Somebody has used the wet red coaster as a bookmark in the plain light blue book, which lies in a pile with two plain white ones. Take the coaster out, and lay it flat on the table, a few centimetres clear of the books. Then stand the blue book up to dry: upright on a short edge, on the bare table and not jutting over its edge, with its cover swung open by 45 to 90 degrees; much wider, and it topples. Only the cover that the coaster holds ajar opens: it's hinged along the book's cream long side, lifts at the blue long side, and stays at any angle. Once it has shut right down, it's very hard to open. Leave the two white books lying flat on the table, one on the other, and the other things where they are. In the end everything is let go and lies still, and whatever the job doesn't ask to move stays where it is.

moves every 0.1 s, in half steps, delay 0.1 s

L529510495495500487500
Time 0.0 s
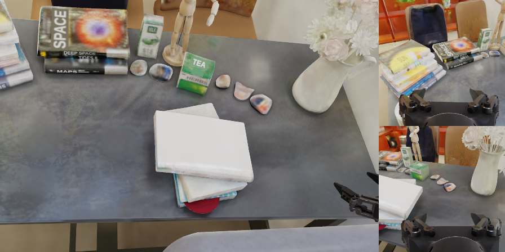C557 R622677336471560575594501535090e650606190 L426672347524558578596500470089e439642208

L555520490491500473500
L601536483485500454494
L627546478478500441494e476462479
L640552473477500435491e456442477
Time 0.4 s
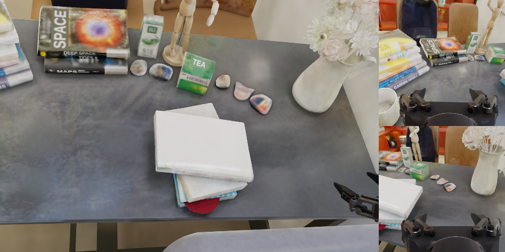C557 R622677336471560575594501535090e650606190 L441676345538555574592474472087e440643208

L635564463473502439494
L637566463473500437492
L634558471475500437494e501508508
L634558473475500437492e506518515
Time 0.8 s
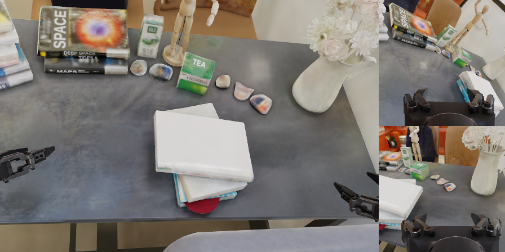C557 R622677336471560575594501535090e650606190 L469686340562543566570431480077e436639206

L634558473475500437494
L637556485477500439492
L635552499478500441494e536554540
L622544528483500456491e532556558
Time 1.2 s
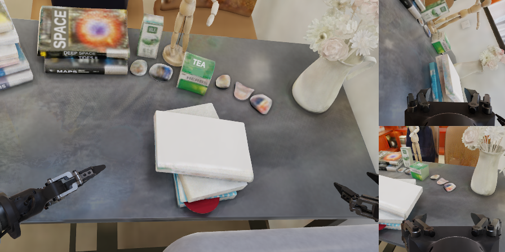C557 R622677336471560575594501535090e650606190 L496696336577522560532406493068e442646211

L612540547488500466494
L583524552492500479494
L558520541494500485500e514528552
L524510523497500494500e494506532
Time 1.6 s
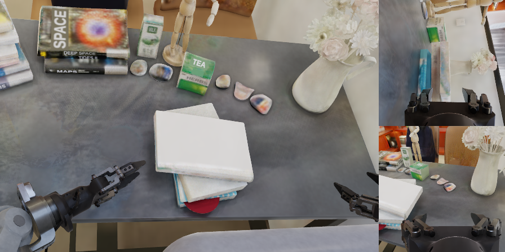C557 R622677336471560575594501535090e650606190 L516702344580509559511401501060e449657221

L509508505
L498506500
hold
hold
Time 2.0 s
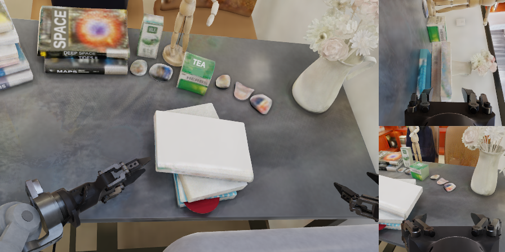C557 R622677336471560575594501535090e650606190 L518703346581509559509400502059e449658225

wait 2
L519500514500500500495
L539500527500500500495
L554500536500500498488
L550504536500498500491e495508544
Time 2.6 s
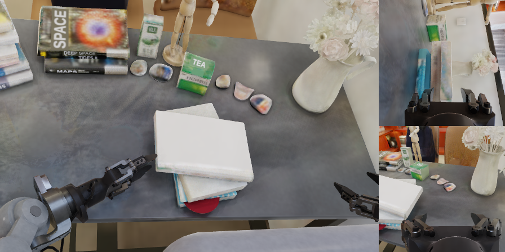C557 R622677336471560575594501535090e650606190 L523703349581509559509400502054e450659227

L533504526500498500494e475494540
L527506513500502502484
L526508515500502500485
L519502512500500500490e485496528
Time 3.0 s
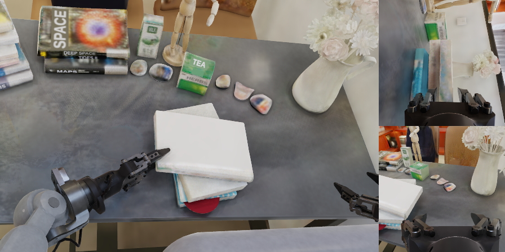C557 R622677336471560575594501535090e650606190 L530704354580509559509400502039e449660234

L508502505500500500465e478490520
L502504498500502502467
L504498500500500500475
L504498500500500500475
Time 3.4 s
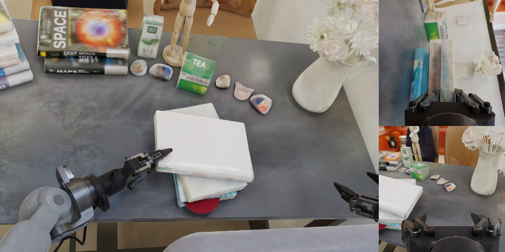C557 R622677336471560575594501535090e650606190 L531705355580509559509400502026e447659237

L502498500500500500475
L502494500
L500492500502500498490
L496480500503500494490e474486513
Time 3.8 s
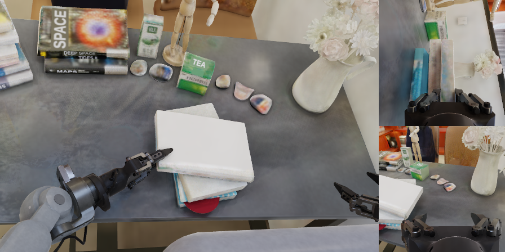C557 R622677336471560575594501535090e650606190 L531705356580509559510401502026e447659237

L494470501503500490490e466480518
L493460505503502488490
L497454508504500486490
L497468506503500492490
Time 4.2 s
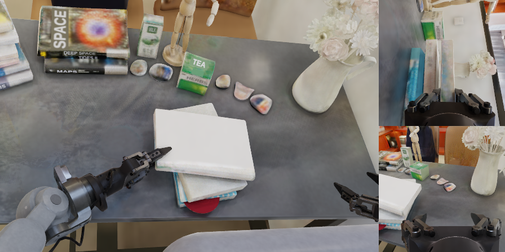C557 R622677336471560575594501535090e650606190 L530702355581505559505400502026e443657239

L499476506e489492509
L499482506e489492509
L501482506
L501482506
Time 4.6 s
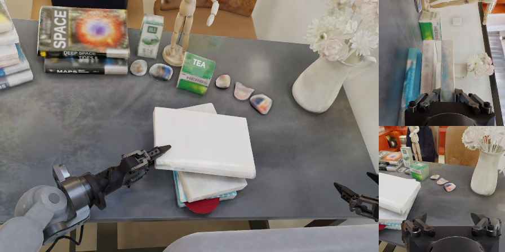C557 R622677336471560575594501535090e650606190 L530700355581505559504400502026e441656239

L501482506
L499486506
L500490504
L500496502
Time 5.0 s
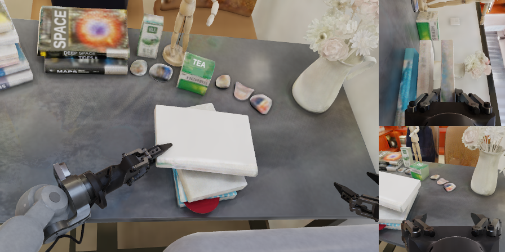C557 R622677336471560575594501535090e650606190 L530698355581503559503400501026e441656240

hold
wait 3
L477500504500496500490
L455500507500492500490
L416504513500486500490
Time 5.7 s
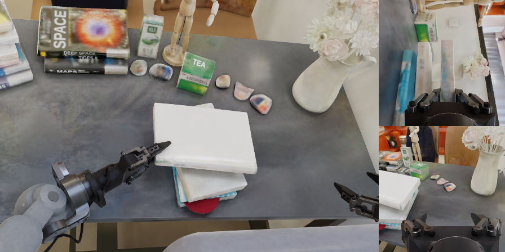C557 R622677336471560575594501535090e650606190 L527697356580502560502400501026e440655239

L396508515500482500490e463468488
L383512517498480502490e461464490
L388512514498482502490
L392510514498480502490
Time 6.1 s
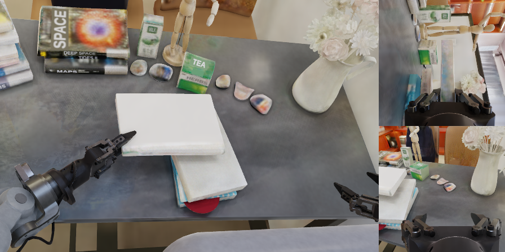C557 R622677336471560575594501535090e650606190 L507697360572501569501400500026e434650237

L387510518498480502490
L388510516498480502490
L385510517498480502490
L393522518497482506490
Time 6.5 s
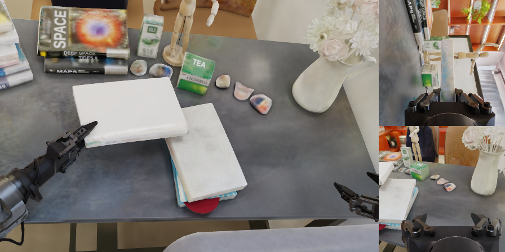C557 R622677336471560575594501535090e650606190 L486697364562501579501400501026e431646235

L401530519497484510490
L440548515494490515490e490492515
L470556515492496519490e494496519
L503554510490500519490
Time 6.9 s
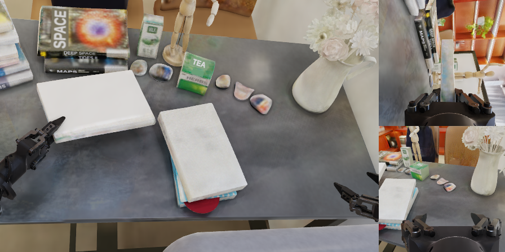C557 R622677336471560575594501535090e650606190 L471703368554507584508400503026e429645236

L515546508492500517490
L517528506495500511506
L517516506497502508500
L508508503491502507514
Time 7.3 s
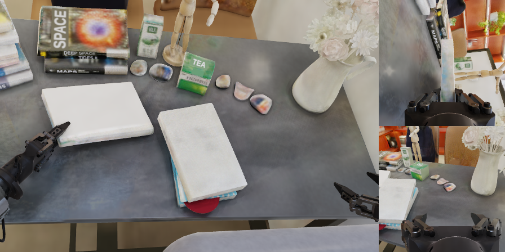C557 R622677336471560575594501535090e650606190 L473711370552517584518402508026e429645237

L504504500487500509512
L498506496475498509522
L497518492463498510515
L497520492458498513523
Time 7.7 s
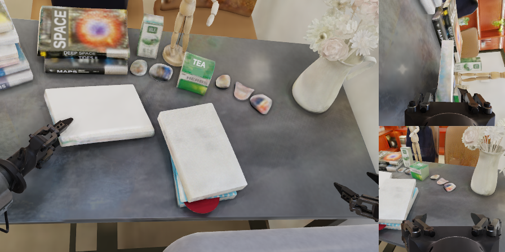C557 R622677336471560575594501535090e650606190 L473712371550530581522405522045e427642237

L495524493456496515515
L496522498460498518517
L496522500466500520510
L498514500480500514506
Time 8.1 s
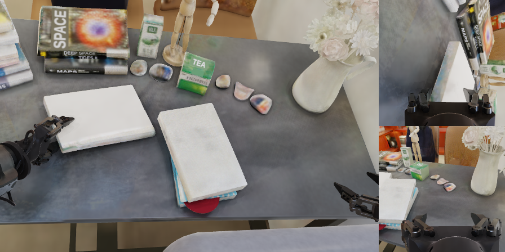C557 R622677336471560575594501535090e650606190 L472717370543558569530418549068e423638239

L500508496493502505500
L497510492
L495512491
L493512493
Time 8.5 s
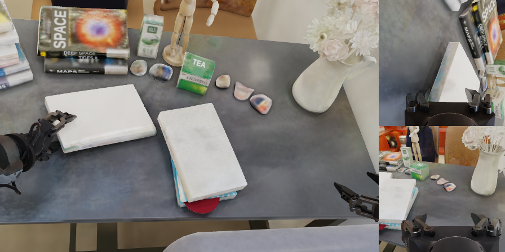C557 R622677336471560575594501535090e650606190 L473716371542562566533421553072e423638241

L493512493
L493510493
L496506496
L498504498
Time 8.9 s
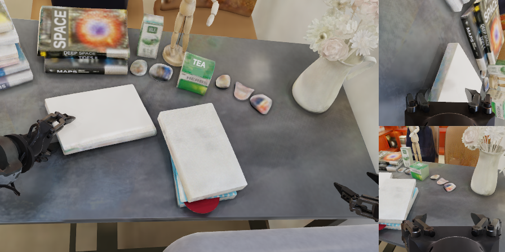C557 R622677336471560575594501535090e650606190 L472717370542563566533422553072e423638241

L500504498
hold
hold
hold
R489506509498500504494 L493500489
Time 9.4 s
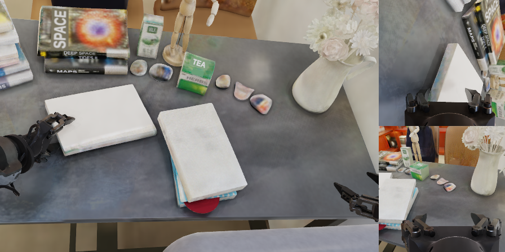C557 R622677336471560575594501535090e650607190 L472718370541563566534422553072e422637241

R480512518497500510494 L488500479
R462520532496498518486 L478496465
R453528541492498521489 L474490459
R447530546492498521482e553544570 L489462451508526515507
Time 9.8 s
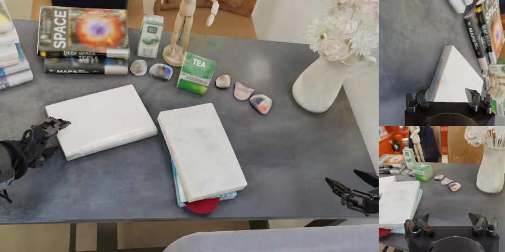C557 R617681339466560573593511535079e653612195 L469717366542563566534422553072e420633238

R446526548494498521488e552536574 L514428451519554530507
R445530544492496521482 L536422466526564535510
R447530546491496523488 L553440472524564533507
R446528548493496523482 L577464480523564533506
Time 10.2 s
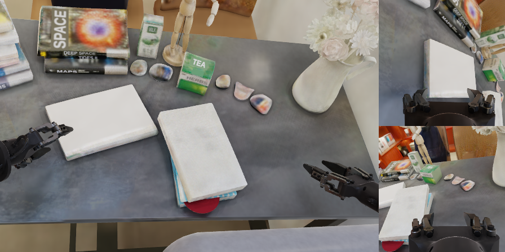C557 R606687347456558569590528534060e662621209 L473705357551564558564427524081e413621238

R448530549494498521488e535530580 L583478493524564535500
R447530546494498521482e535522582 L599488499526564533500e506520557
R447534542492496521488 L600490501526564533500e506518569
R449532545492498521482 L601492499524566533500
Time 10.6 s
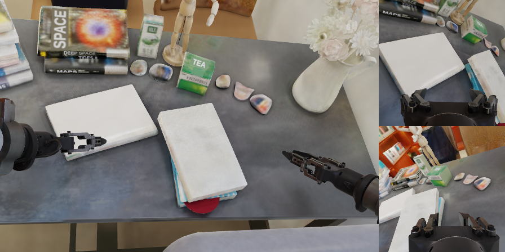C557 R595693356446553565583544533040e666628223 L489702355557569544581446478085e413622246

R448528549492498521488 L601492499524566533500
R448526549491498523482e498542572 L599494501524564533500
R448528551493498523488e490542567 L599494499524566535500e507452632
R450532547494498521485 L599496499524566535500e518442643
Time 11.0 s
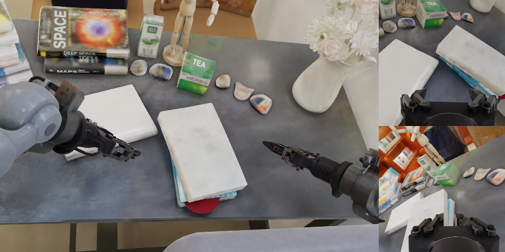C557 R585699364437548561575559531020e665638235 L509701355556577529570474434085e416622265

R448530549491500523490 L597494499524568535500
R455522539494500519487 L575498496519554528500
R466514532496500516492 L555498498516538522500
R482508516497500508500 L522502498507518513500e517468546
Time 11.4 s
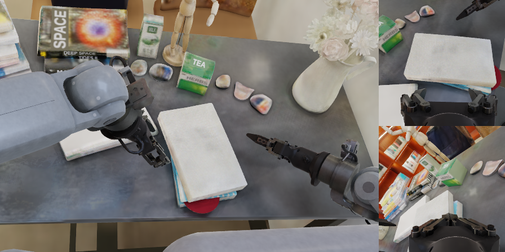C557 R576705372430542558565570528001e660647245 L526700355549585520540498408085e421613290

R495502508e486514502 L508500499502506504500
Re490508497 L494504501
L496504502
hold
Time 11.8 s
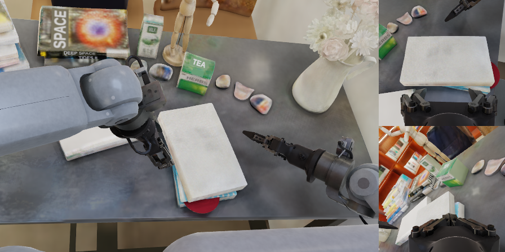C557 R574705374429541558564572528000e657650246 L528700355547586519535501406085e424610295

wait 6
R492526497491504511500 L506528501
R485552494482508520500 L510558503
R477564491477512524500 L518572500
R471556493479512524500e443542492 L520566502e529514529
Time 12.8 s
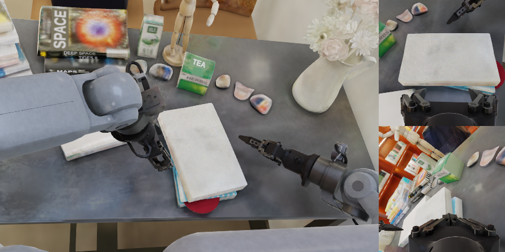C557 R573711373428539557558579519000e654652246 L529707356547586519535502406085e426612297

R463534488486506515500e453534489 L531538508500502498500e528500535
R459512485495500508500 L535516510
R458494481499496506500 L539494512502502496500
R457492475497492506500 L540486506505504492500
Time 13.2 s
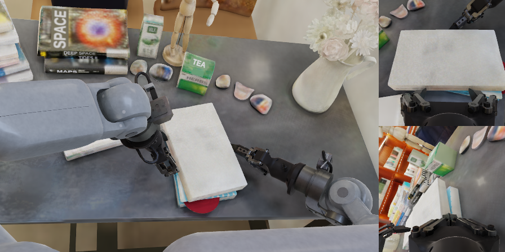C557 R568718371427538557552585511000e647658244 L534714357547586519535501406086e430613302

R455492473497492508500 L540482502505504491500e512482521
R451482472497490510500e485508492 L546472503505506491500e511474525
R445474470499490510500e485508490 L550462506505508491500
R445456470499490510500 L548446505505506489500
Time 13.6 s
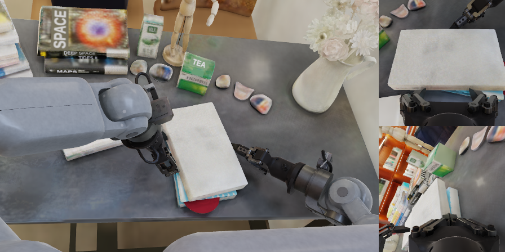C557 R568718371428538557553584511000e646658244 L534714358547586519535502406087e431611304

R447438470499490510500 L546432505505506489500
R447446472499490512500 L548438505505506489500e502472514
R449462472501488512500 L548454505505506489500e508480517
R447478470499488512500 L546468503505506491500
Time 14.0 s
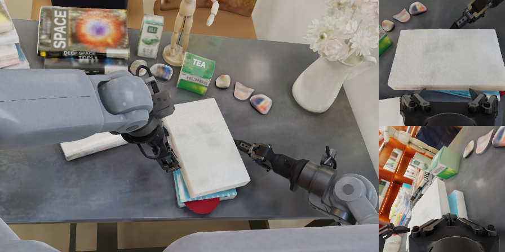C557 R568713371428538558553584510000e646658242 L534710358547586519535501406087e430607304

R447478470499488510500 L548470503505506491500
R447480470499490510500 L548470503505506491500
R447480470499490510500 L548470503505506491500
R447480470499490510500 L548470503505506491500
R447478470499490510500 L548468503505506491500
R447478470499488510500 L548468503505506491500
R447478472499488512500 L548468505505506489500
R447478472499490512500 L548468505505506489500
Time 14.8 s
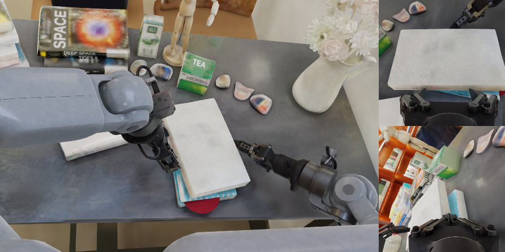C557 R568713371428538558553584510000e646658242 L534710357547586519535502406087e430607305

R447480470499490512500 L548470503505506489500
R447478470499490510500 L548470503505506489500
R447478470499490510500 L548470503505506489500
R447478472499490510500 L548468505505506489500
R447478472499490512500 L548468505505506489500
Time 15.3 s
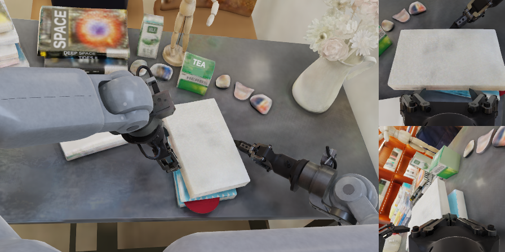C557 R568713371428538558553584510000e646658242 L534710357547586519535502406087e430606305

R447478472499490512500 L548468505505506489500
R426468476501486508500 L523462511505506489500
R405460481505482507500 L498454514505506489500
R387458487514474502500 L480460520505506491500
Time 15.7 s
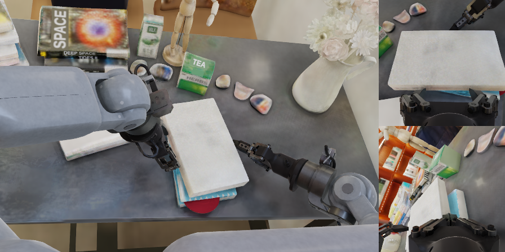C557 R566712371428539557554583512000e646658244 L532708358548586519535501406087e429605304

R384466489518468498500 L477470522505506491500
R384468493520466498500 L477474524505504489500
R386470493520466498500 L477476524505504489500e485476488
R386470493520466498500e458526552 L477476526505506489500e487478490
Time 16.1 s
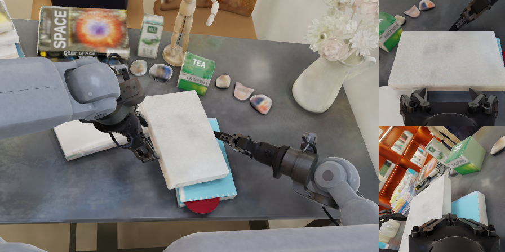C557 R553711375423539551558576530000e644660253 L520707361549585520535501406087e424601298

R388470496520466498500e437534545 L477476528505506489500
R383464501520468500500 L475478529505504489500
R385458505522468502500 L474476533505504491500
R383460503524466503500e422528550 L472478533505506491500
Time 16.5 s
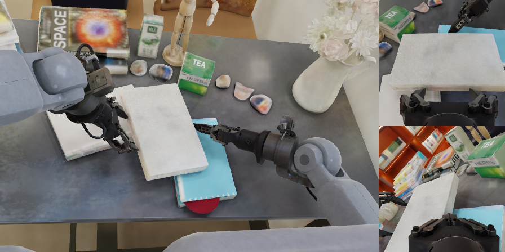C557 R541711379419541542558563551000e635665263 L508707366552583520535501406087e420598295

R383464501522466502500e416526551 L474480533505506491500
R381460505522466504500 L472480535505504491500
R381456507524466505500 L472478537505504489500e497512492
R381460503526466503500e417508559 L472480535503504488500e497514492
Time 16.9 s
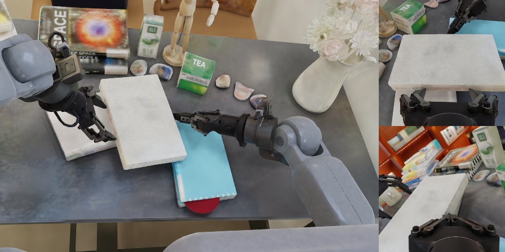C557 R528711384415541533551549570000e623668273 L495707371553582520534501406087e419597292

R381462501524466503500e415504557 L476484534503504488500
R389474500519470506500 L484494534505504491500
R400482497517472506500 L496502532505504491500
R413494484513476506500 L509506523505506491500
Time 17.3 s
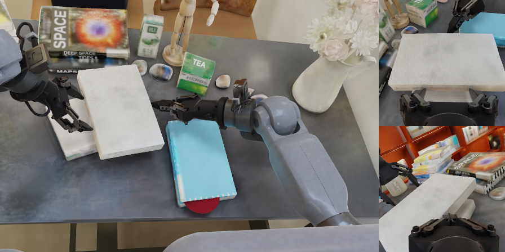C557 R515711390412541525540534585000e611669283 L482709376555581521535501406087e418599291

R430498478507482507500 L528504519505506491500
R443500473501486508500e447504502 L541504513503506492500
R451500470499488508500e446504496 L549502512503506492500
R449492472499492510500 L549496514505506491500
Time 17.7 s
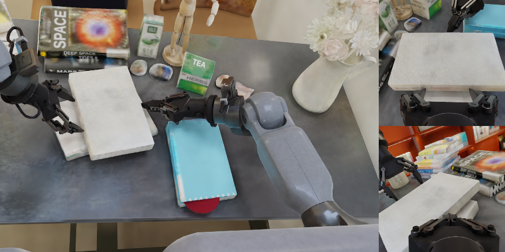C557 R511715391412542522535529589000e605668288 L478714377555581521536500407087e420602292

R451488472499490508500 L549494512505508491500
R453490471499490508500 L551492512505508491500
R455490473501490508500 L553488512505506491500e511516509
R455488471499490508500e488500501 L555486510503506490500e509514507
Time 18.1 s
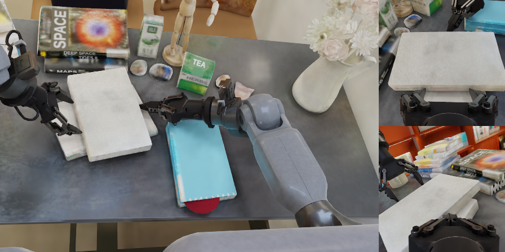C557 R510717392411541522535528589000e601668288 L477717378555581521536501407087e420603293

R457492469499490506500 L557484510503506490500
R457492469499490506500e490500499 L557480510503508490500e509506511
R459496469497490506500 L557484510505508491500
R461498469498492504500 L557482510505508491500
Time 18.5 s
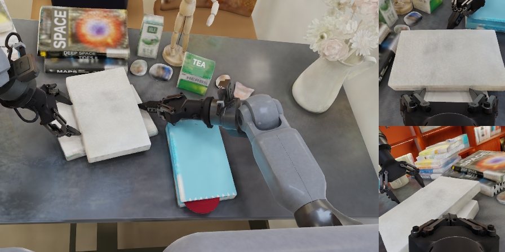C557 R509717392411540521534528590000e601668288 L476718378554581521536500407087e421605293

R461496468498492504500 L559480511505508491500
R461496468498492504500 L559480509503508490500
R461496468498492504500 L557480508503508490500
R461496468498492504500 L557480508505508491500
R461496468498492504500 L557480508505508491500
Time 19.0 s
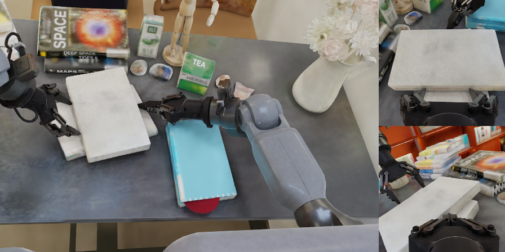C557 R509717392411540521534528590000e601668289 L476719378554581521536501407087e421605293

R461496468498492504500 L557480508505508491500
R461496468498492504500 L557480508503506490500
R461496468498492504500 L557480508503506490500
R461496468498492504500 L557478508503506490500
R461496468498492504500 L557478508503506490500
R461496468500492504500 L557480508503508490500
R461496468500492504500 L557480508503508490500
R461496468498490504500 L557480508505506491500
R461496468498490504500 L559480509505506491500
R462496466498492504500 L560478507503506490500
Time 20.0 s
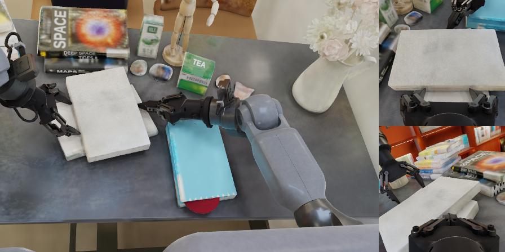C557 R509717392411540522534528590000e601668289 L476719378554581522536501407087e421605293

R462496466497492506500 L558478506503508490500
R462496466497490506500 L558478506503508490500
R462496466497490506500 L558478506503508490500
R464496466496492504500 L560478507503508490500
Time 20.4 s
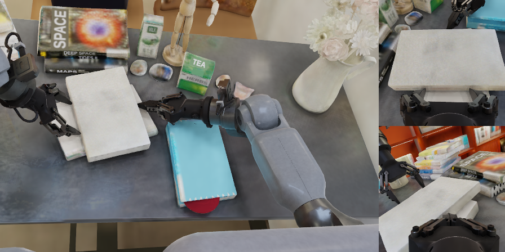C557 R509717392411539522534527590000e601668289 L476719378554581522536501407087e421605293

R464496466496492504500 L560478507503508490500
R464496466498492504500 L560478507503508490500
R462496466498492504500 L560478507503508490500
R462496466498490504500 L560478507503508490500
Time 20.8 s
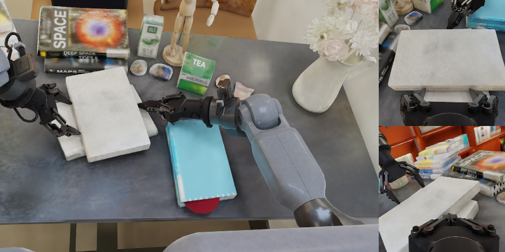C557 R509717392411540522534528590000e601668289 L476719378554581522536501407087e421605293

R464496466498490504500 L560478507503508490500
R464496466498490504500 L560478507503508490500
R462496466498492504500 L560478507503508490500
R462496466498492504500 L560478507503508490500
R480500478498494502500 L536488500501504494500
R497506488498498500500 L513496495498502498500
R515496496 L493488487
R530484503e494502497 L472478481498502500500
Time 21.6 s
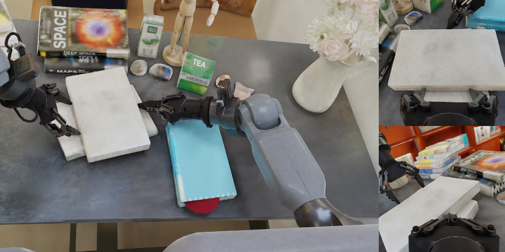C557 R509717392411540521534528590000e602668288 L476718378555581521536500407087e420604291

R555442516521496494500e514504485 L471448452524516505492
R568402524541494493500 L484424424549534508492
R590402508546494489500 L526422394556542504484e436464350
R609422498540500486500 L559432390554542504488e457476360
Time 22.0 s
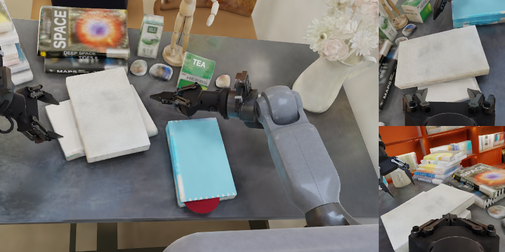C557 R519705393411539524531512594000e606669284 L469707368554578532521524405079e411598276

R627450482532510485500e564510417 L597458392548538501486
R636464473526518487500e560510398 L618480398542534503492
R639476465522522486500 L632496396536532502490
R639478463522522486500 L626500397534530502493
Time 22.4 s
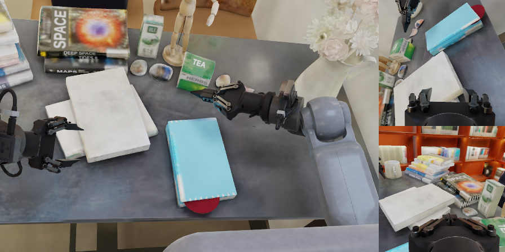C557 R543694391417540539538489592000e618670270 L485700350560567543496557418063e406595257

R641480463520522486500 L624502397534530502490
R641480463517524488500 L622502401534528502493
R640476467515526488500e548472397 L622502399534528502490
R638476469513528489500e541470404 L624502401534528502493e509548511
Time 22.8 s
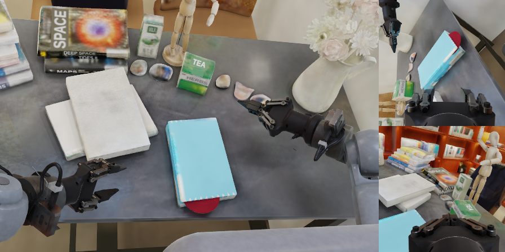C557 R571689385429540558551473582000e627668249 L508700332567557548479576439052e407598256

R638474471511528489500 L624514419534528504490e519570530
R638474473509528489500 L625524444534528502493
R640472475509530491500 L608542484530524501492
R638472475511530491500 L585564514522518502495
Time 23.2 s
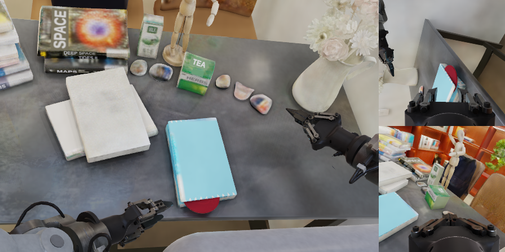C557 R599684380445540574564463567000e632663232 L532703319575546547467588466042e411611263

R609478480509524493500e506476446 L557556527516512504495
R582482483505518494500e510478461 L540542525512508503500e533552526
R539490490502508496500 L519522514508502501500e517530506
R512494497 L508510505
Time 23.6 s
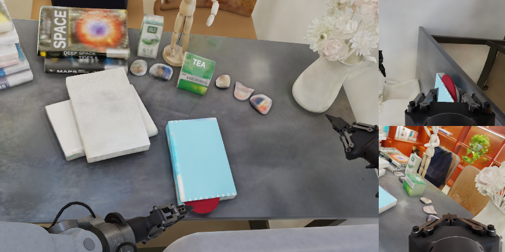C557 R618680376459538583571457555000e632659223 L543713323578542545464591478036e418623273

R498496502
R498496502 L502500498
R498496502 L502500496
R498496502 L502500496
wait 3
L517512508
L532524518
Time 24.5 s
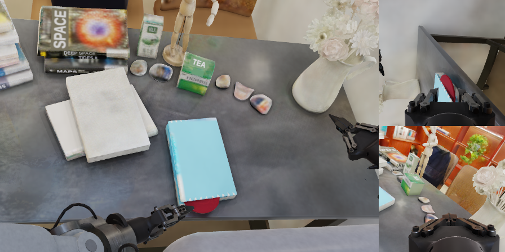C557 R619680376459538583571456555000e632658222 L544714324578542546464591479036e420626274

L538528524500500500490
L531528528500500502490
L522520521500500502476
L514512516500498502481
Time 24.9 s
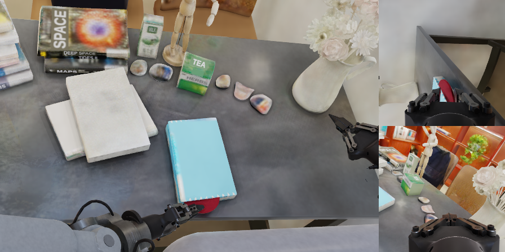C557 R619680376459538583572456555000e632658222 L551718327579542545464591479025e425631278

L505500509500498500479
L504490504500500500489
L500474502498500502492
L500458502498500502494
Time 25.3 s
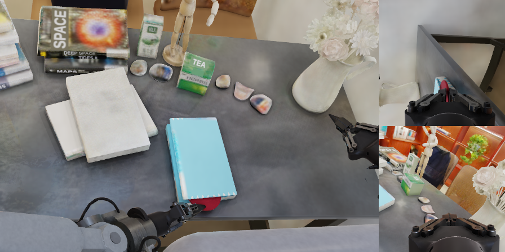C557 R619680376459538583571456555000e632658222 L553717329579542546464591479007e426632279

L504442504500500500495
L507434507e481482486
L507440507e486486484
L508452505
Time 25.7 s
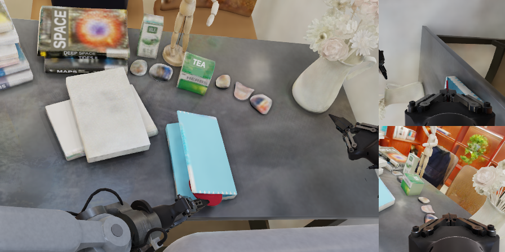C557 R619680376459538583571456555000e632658222 L554707329578543545463590479003e423628278

L504474502
L501486506
L497496506
L497496506
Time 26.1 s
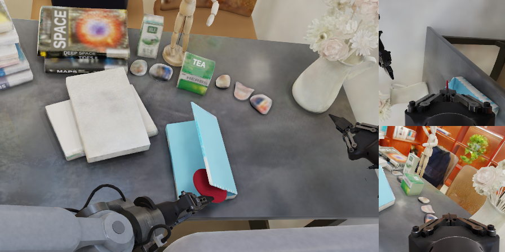C557 R619680376459538583571456555000e632658222 L555703329579542545463591479003e422627277

L499496506
L499496506
L500496504
hold
hold
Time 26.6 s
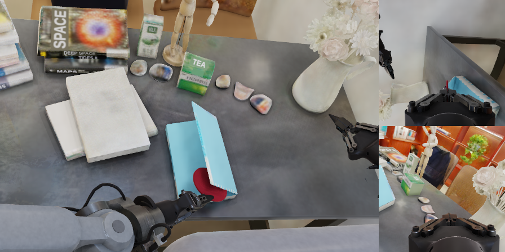C557 R619680376459538583571456555000e632658222 L555703329579542545463591479003e421626277

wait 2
L476502497
L455506493
L419512489
L399516483
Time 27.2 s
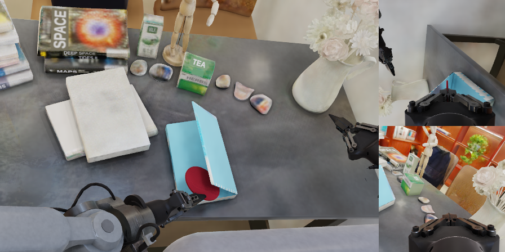C557 R619680376459538583571456555000e632658222 L549703329579541545464591479003e418623273

L385524485
L389528486e469458436
L404544495e483480456
L417560505
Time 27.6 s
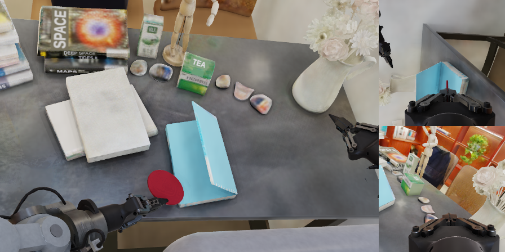C557 R619680376459538583571456555000e632658222 L528706326579541545464591480003e412614263

L432570511
L438576513
L465562504498500502514
L484546496498500502514
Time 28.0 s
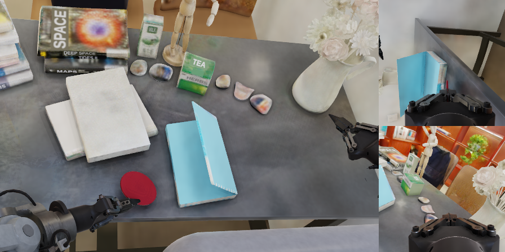C557 R619680376459538583571456555000e632658222 L516717329579541546464591480004e412616262

L499524492498500500512
L499514492
L499508494
L501506494
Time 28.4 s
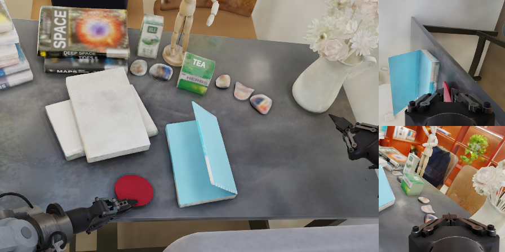C557 R619680376459538583571456555000e632658222 L514721329579542546464591479016e413618263

L501506492
L501506492
L501504494
hold
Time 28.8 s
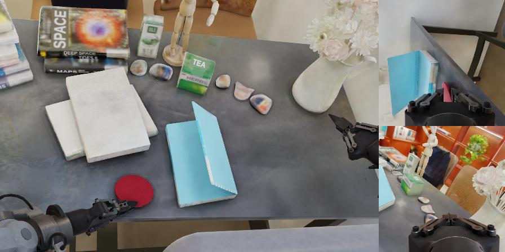C557 R619680376459538583571456555000e632658222 L514722329579542546464591479016e413618263

hold
hold
L489502493
L475502485
L462490476500502504500
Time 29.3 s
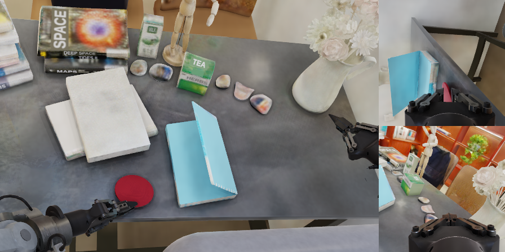C557 R619680376459538583571456555000e632658222 L514721328579541546464591479016e413617263

L459474473499502506500
L513438495498506514508
L568414518496512520508
L607386534500516516511
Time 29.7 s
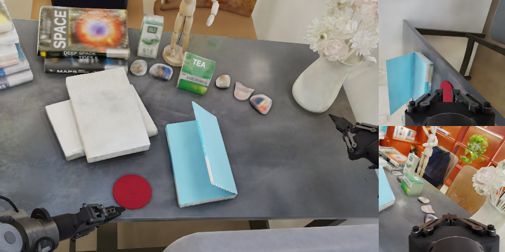C557 R619680376459538583571456555000e632658222 L510717324575550542455586477020e409610259

L601388535500514518507
L599392529498514518509
L603388530500514518506e517520550
L603406532500516520510e530536574
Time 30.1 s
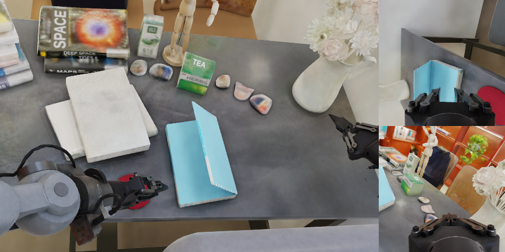C557 R619680376459538583571456555000e632658222 L528698330570563534440577479031e411608266

L607420532500516520508
L578466527500512516508
L548502521501508510500
L513518511499502506500
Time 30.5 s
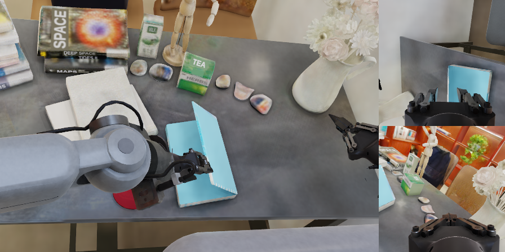C557 R619680376459538583571456555000e632658222 L546688335564572526429569484041e418615282

L503506508
L496500504
L498500504
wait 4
L511514507
L527532513
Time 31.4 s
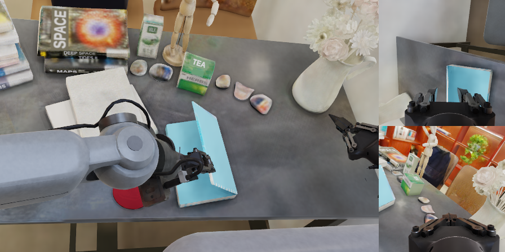C557 R619680376459538583571456555000e632658222 L547690337563573526428567484042e421617285

L543552513500502500488
L549562515498500500488
L545558515498500502477
L537550512500500502483
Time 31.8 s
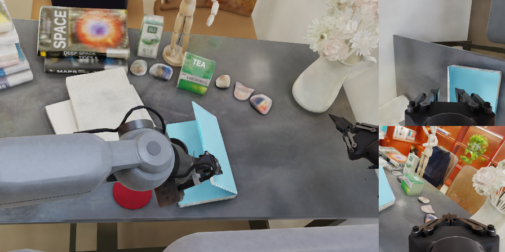C557 R619680376459538583571456555000e632658222 L556699340563573526428568485030e427623291

L519530506500500500473e521526506
L508516499498500500481e508518497
L502504500498500500491
hold
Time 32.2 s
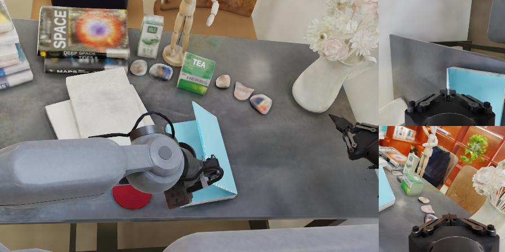C557 R619680376459538583571456555000e632658222 L559704341563573526428567485003e432628293

hold
hold
L499486508490500497499
L496468518480500496499
L490444537471500493498
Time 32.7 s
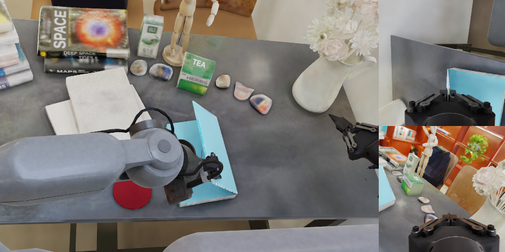C557 R619680376459538583571456555000e632658222 L559703342564574522428567481003e432627294

L488430549463500488498
L499428560461490488498
L511432562461482490498
L536436558459464489498
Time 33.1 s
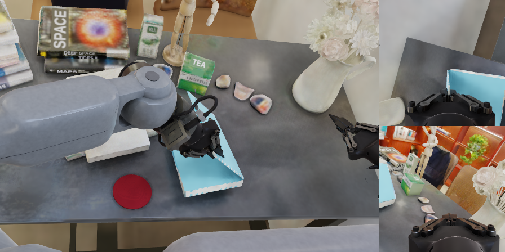C557 R619680376459538583571456555000e632658222 L559690349569573503435564460003e433623299

L552438556459448489498e542526525
L555444550460438483498e538544506
L551446550458430477498
L529456548461430469498
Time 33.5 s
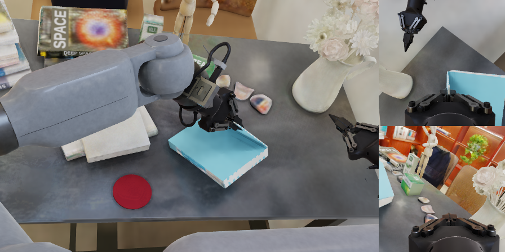C557 R619680376459538583571456555000e632658222 L567679362573568511465551421003e440628302

L512462540466430464498
L481474524475434455499
L463480506481438450498
L445492486490446447498
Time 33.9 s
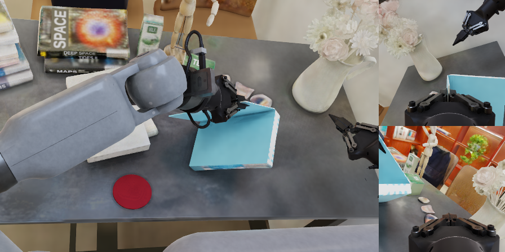C557 R619680376459538583571456555000e632658222 L567672371578550538522534409003e440640289

L439500469496454445498e478560333
L428510462502472448497e475530346
L424518461505488452497
L420526477504494460497
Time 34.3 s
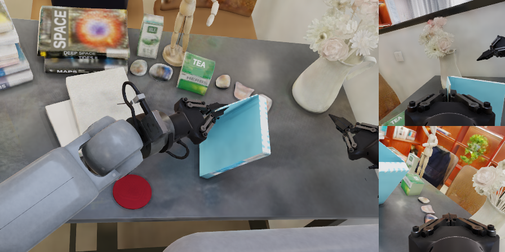C557 R619680376459538583571456555000e632658222 L554671367579519558555518419004e435649261

L425532484504498464497
L443532488503500472497
L453532491502498480498
L477524493501498492498
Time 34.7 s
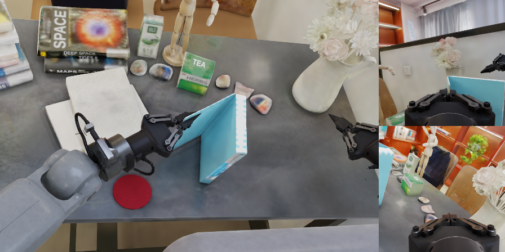C557 R619680376459538583571456555000e632658222 L541674364580497560560508420003e432649250

L494516495
L505508494
L503508494
L503508494
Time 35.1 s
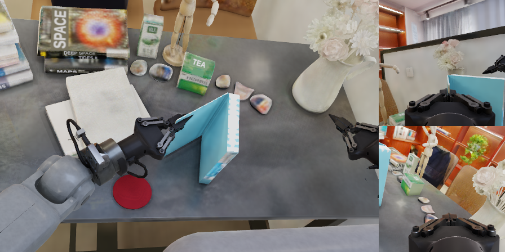C557 R619680376459538583571456555000e632658222 L538675364579494560561507421003e432649249

L503508494
L503508494
L503508494
L507504493
L511500489500500500499
L521500478
L530502467
L530502467498504500499
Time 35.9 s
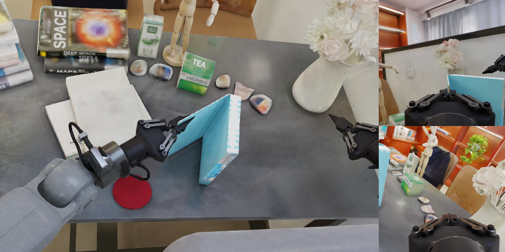C557 R619680376459538583571456555000e632658222 L540675362579495561562507422003e433649248

L525504473498508500499
L509504491500518500499
L498506504500528500499
L481506528500532500499
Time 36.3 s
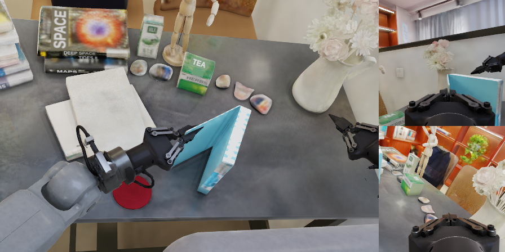C557 R619680376459538583571456555000e632658222 L544676358584494553554506416003e433649250

L478504534500534502499
L480504534500530502499
L483504530500524502499
L489502523500514502499
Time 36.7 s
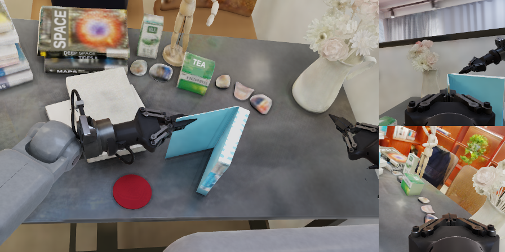C557 R619680376459538583571456555000e632658222 L541676363595495532532506406003e434649263

L492500517500508502499
L495500511e509506509
L495500508e508506501
L495498506
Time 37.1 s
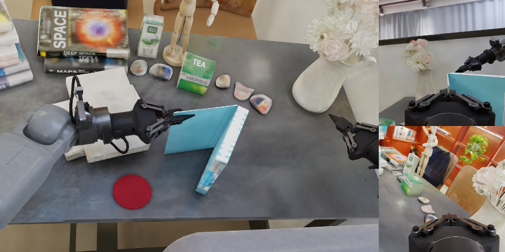C557 R619680376459538583571456555000e632658222 L540677364596495526526505404003e436649268

L495498506
L497498506
L498498504
L498498504
L498498504
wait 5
L500500500500500500514
L502500498500500500513
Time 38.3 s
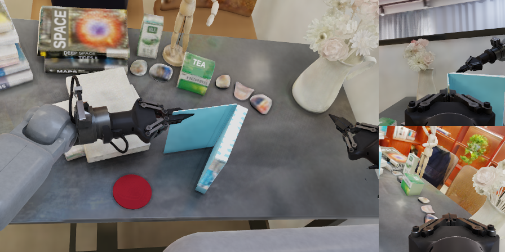C557 R619680376459538583571456555000e632658222 L540677365596496527527506404003e436649267

L502496496500502500528
L505494494500502500521
L505474494500502500518
L505456494500502498508
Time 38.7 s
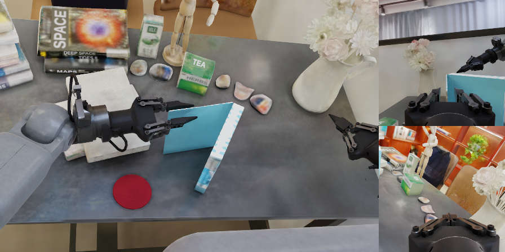C557 R619680376459538583571456555000e632658222 L539676365596496527527506404031e435648267

L499426494500502504512
L495410491497502510509
L475414485493506525507
L462438476487510543500
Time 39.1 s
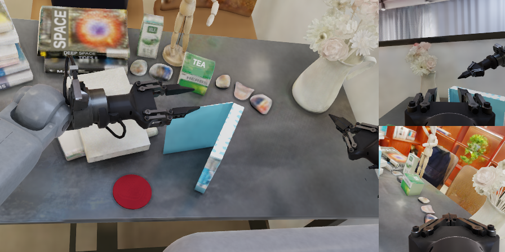C557 R619680376459538583571456555000e632658222 L536663365596504527527504404044e429642267

L452450477486510549500e449428508
L455454475486510549500e464438516
L466466478488506539500
L473470487493506527500
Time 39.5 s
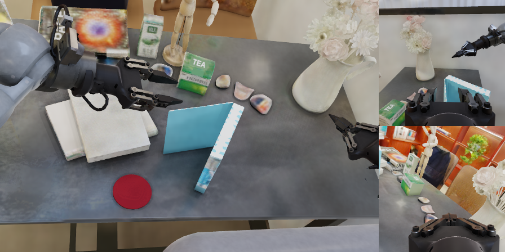C557 R619680376459538583571456555000e632658222 L526655362590539520522501402045e420629268

L491490487494506513500
L503498492
L507506489
L507504491
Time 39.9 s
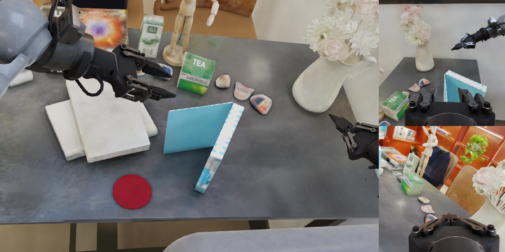C557 R619680376459538583571456555000e632658222 L523652362586547518521500402045e418624271

L507504491
L507504491
L505502492
L502502496
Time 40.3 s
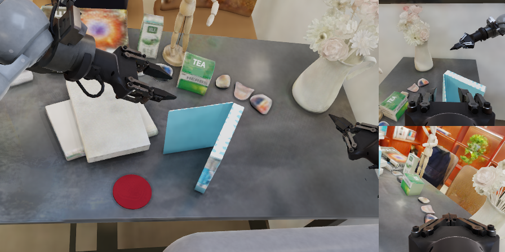C557 R619680376459538583571456555000e632658222 L523652361586547517520500402045e418624271

hold
hold
hold
hold
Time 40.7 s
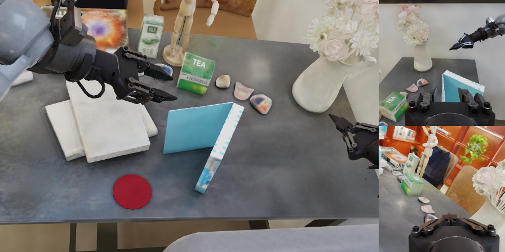C557 R619680376459538583571456555000e632658222 L523653361586547517519500402045e418624271

hold
hold
hold
hold
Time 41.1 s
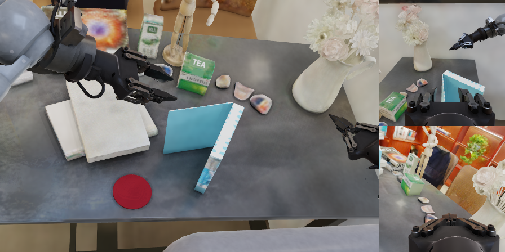C557 R619680376459538583571456555000e632658222 L523653361586547517519500402045e418624271

hold
hold
hold
hold
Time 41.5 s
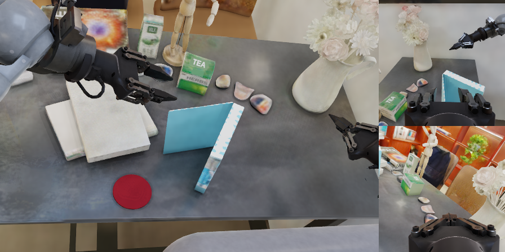C557 R619680376459538583571456555000e632658222 L523653361586547517519500402045e418624271

done
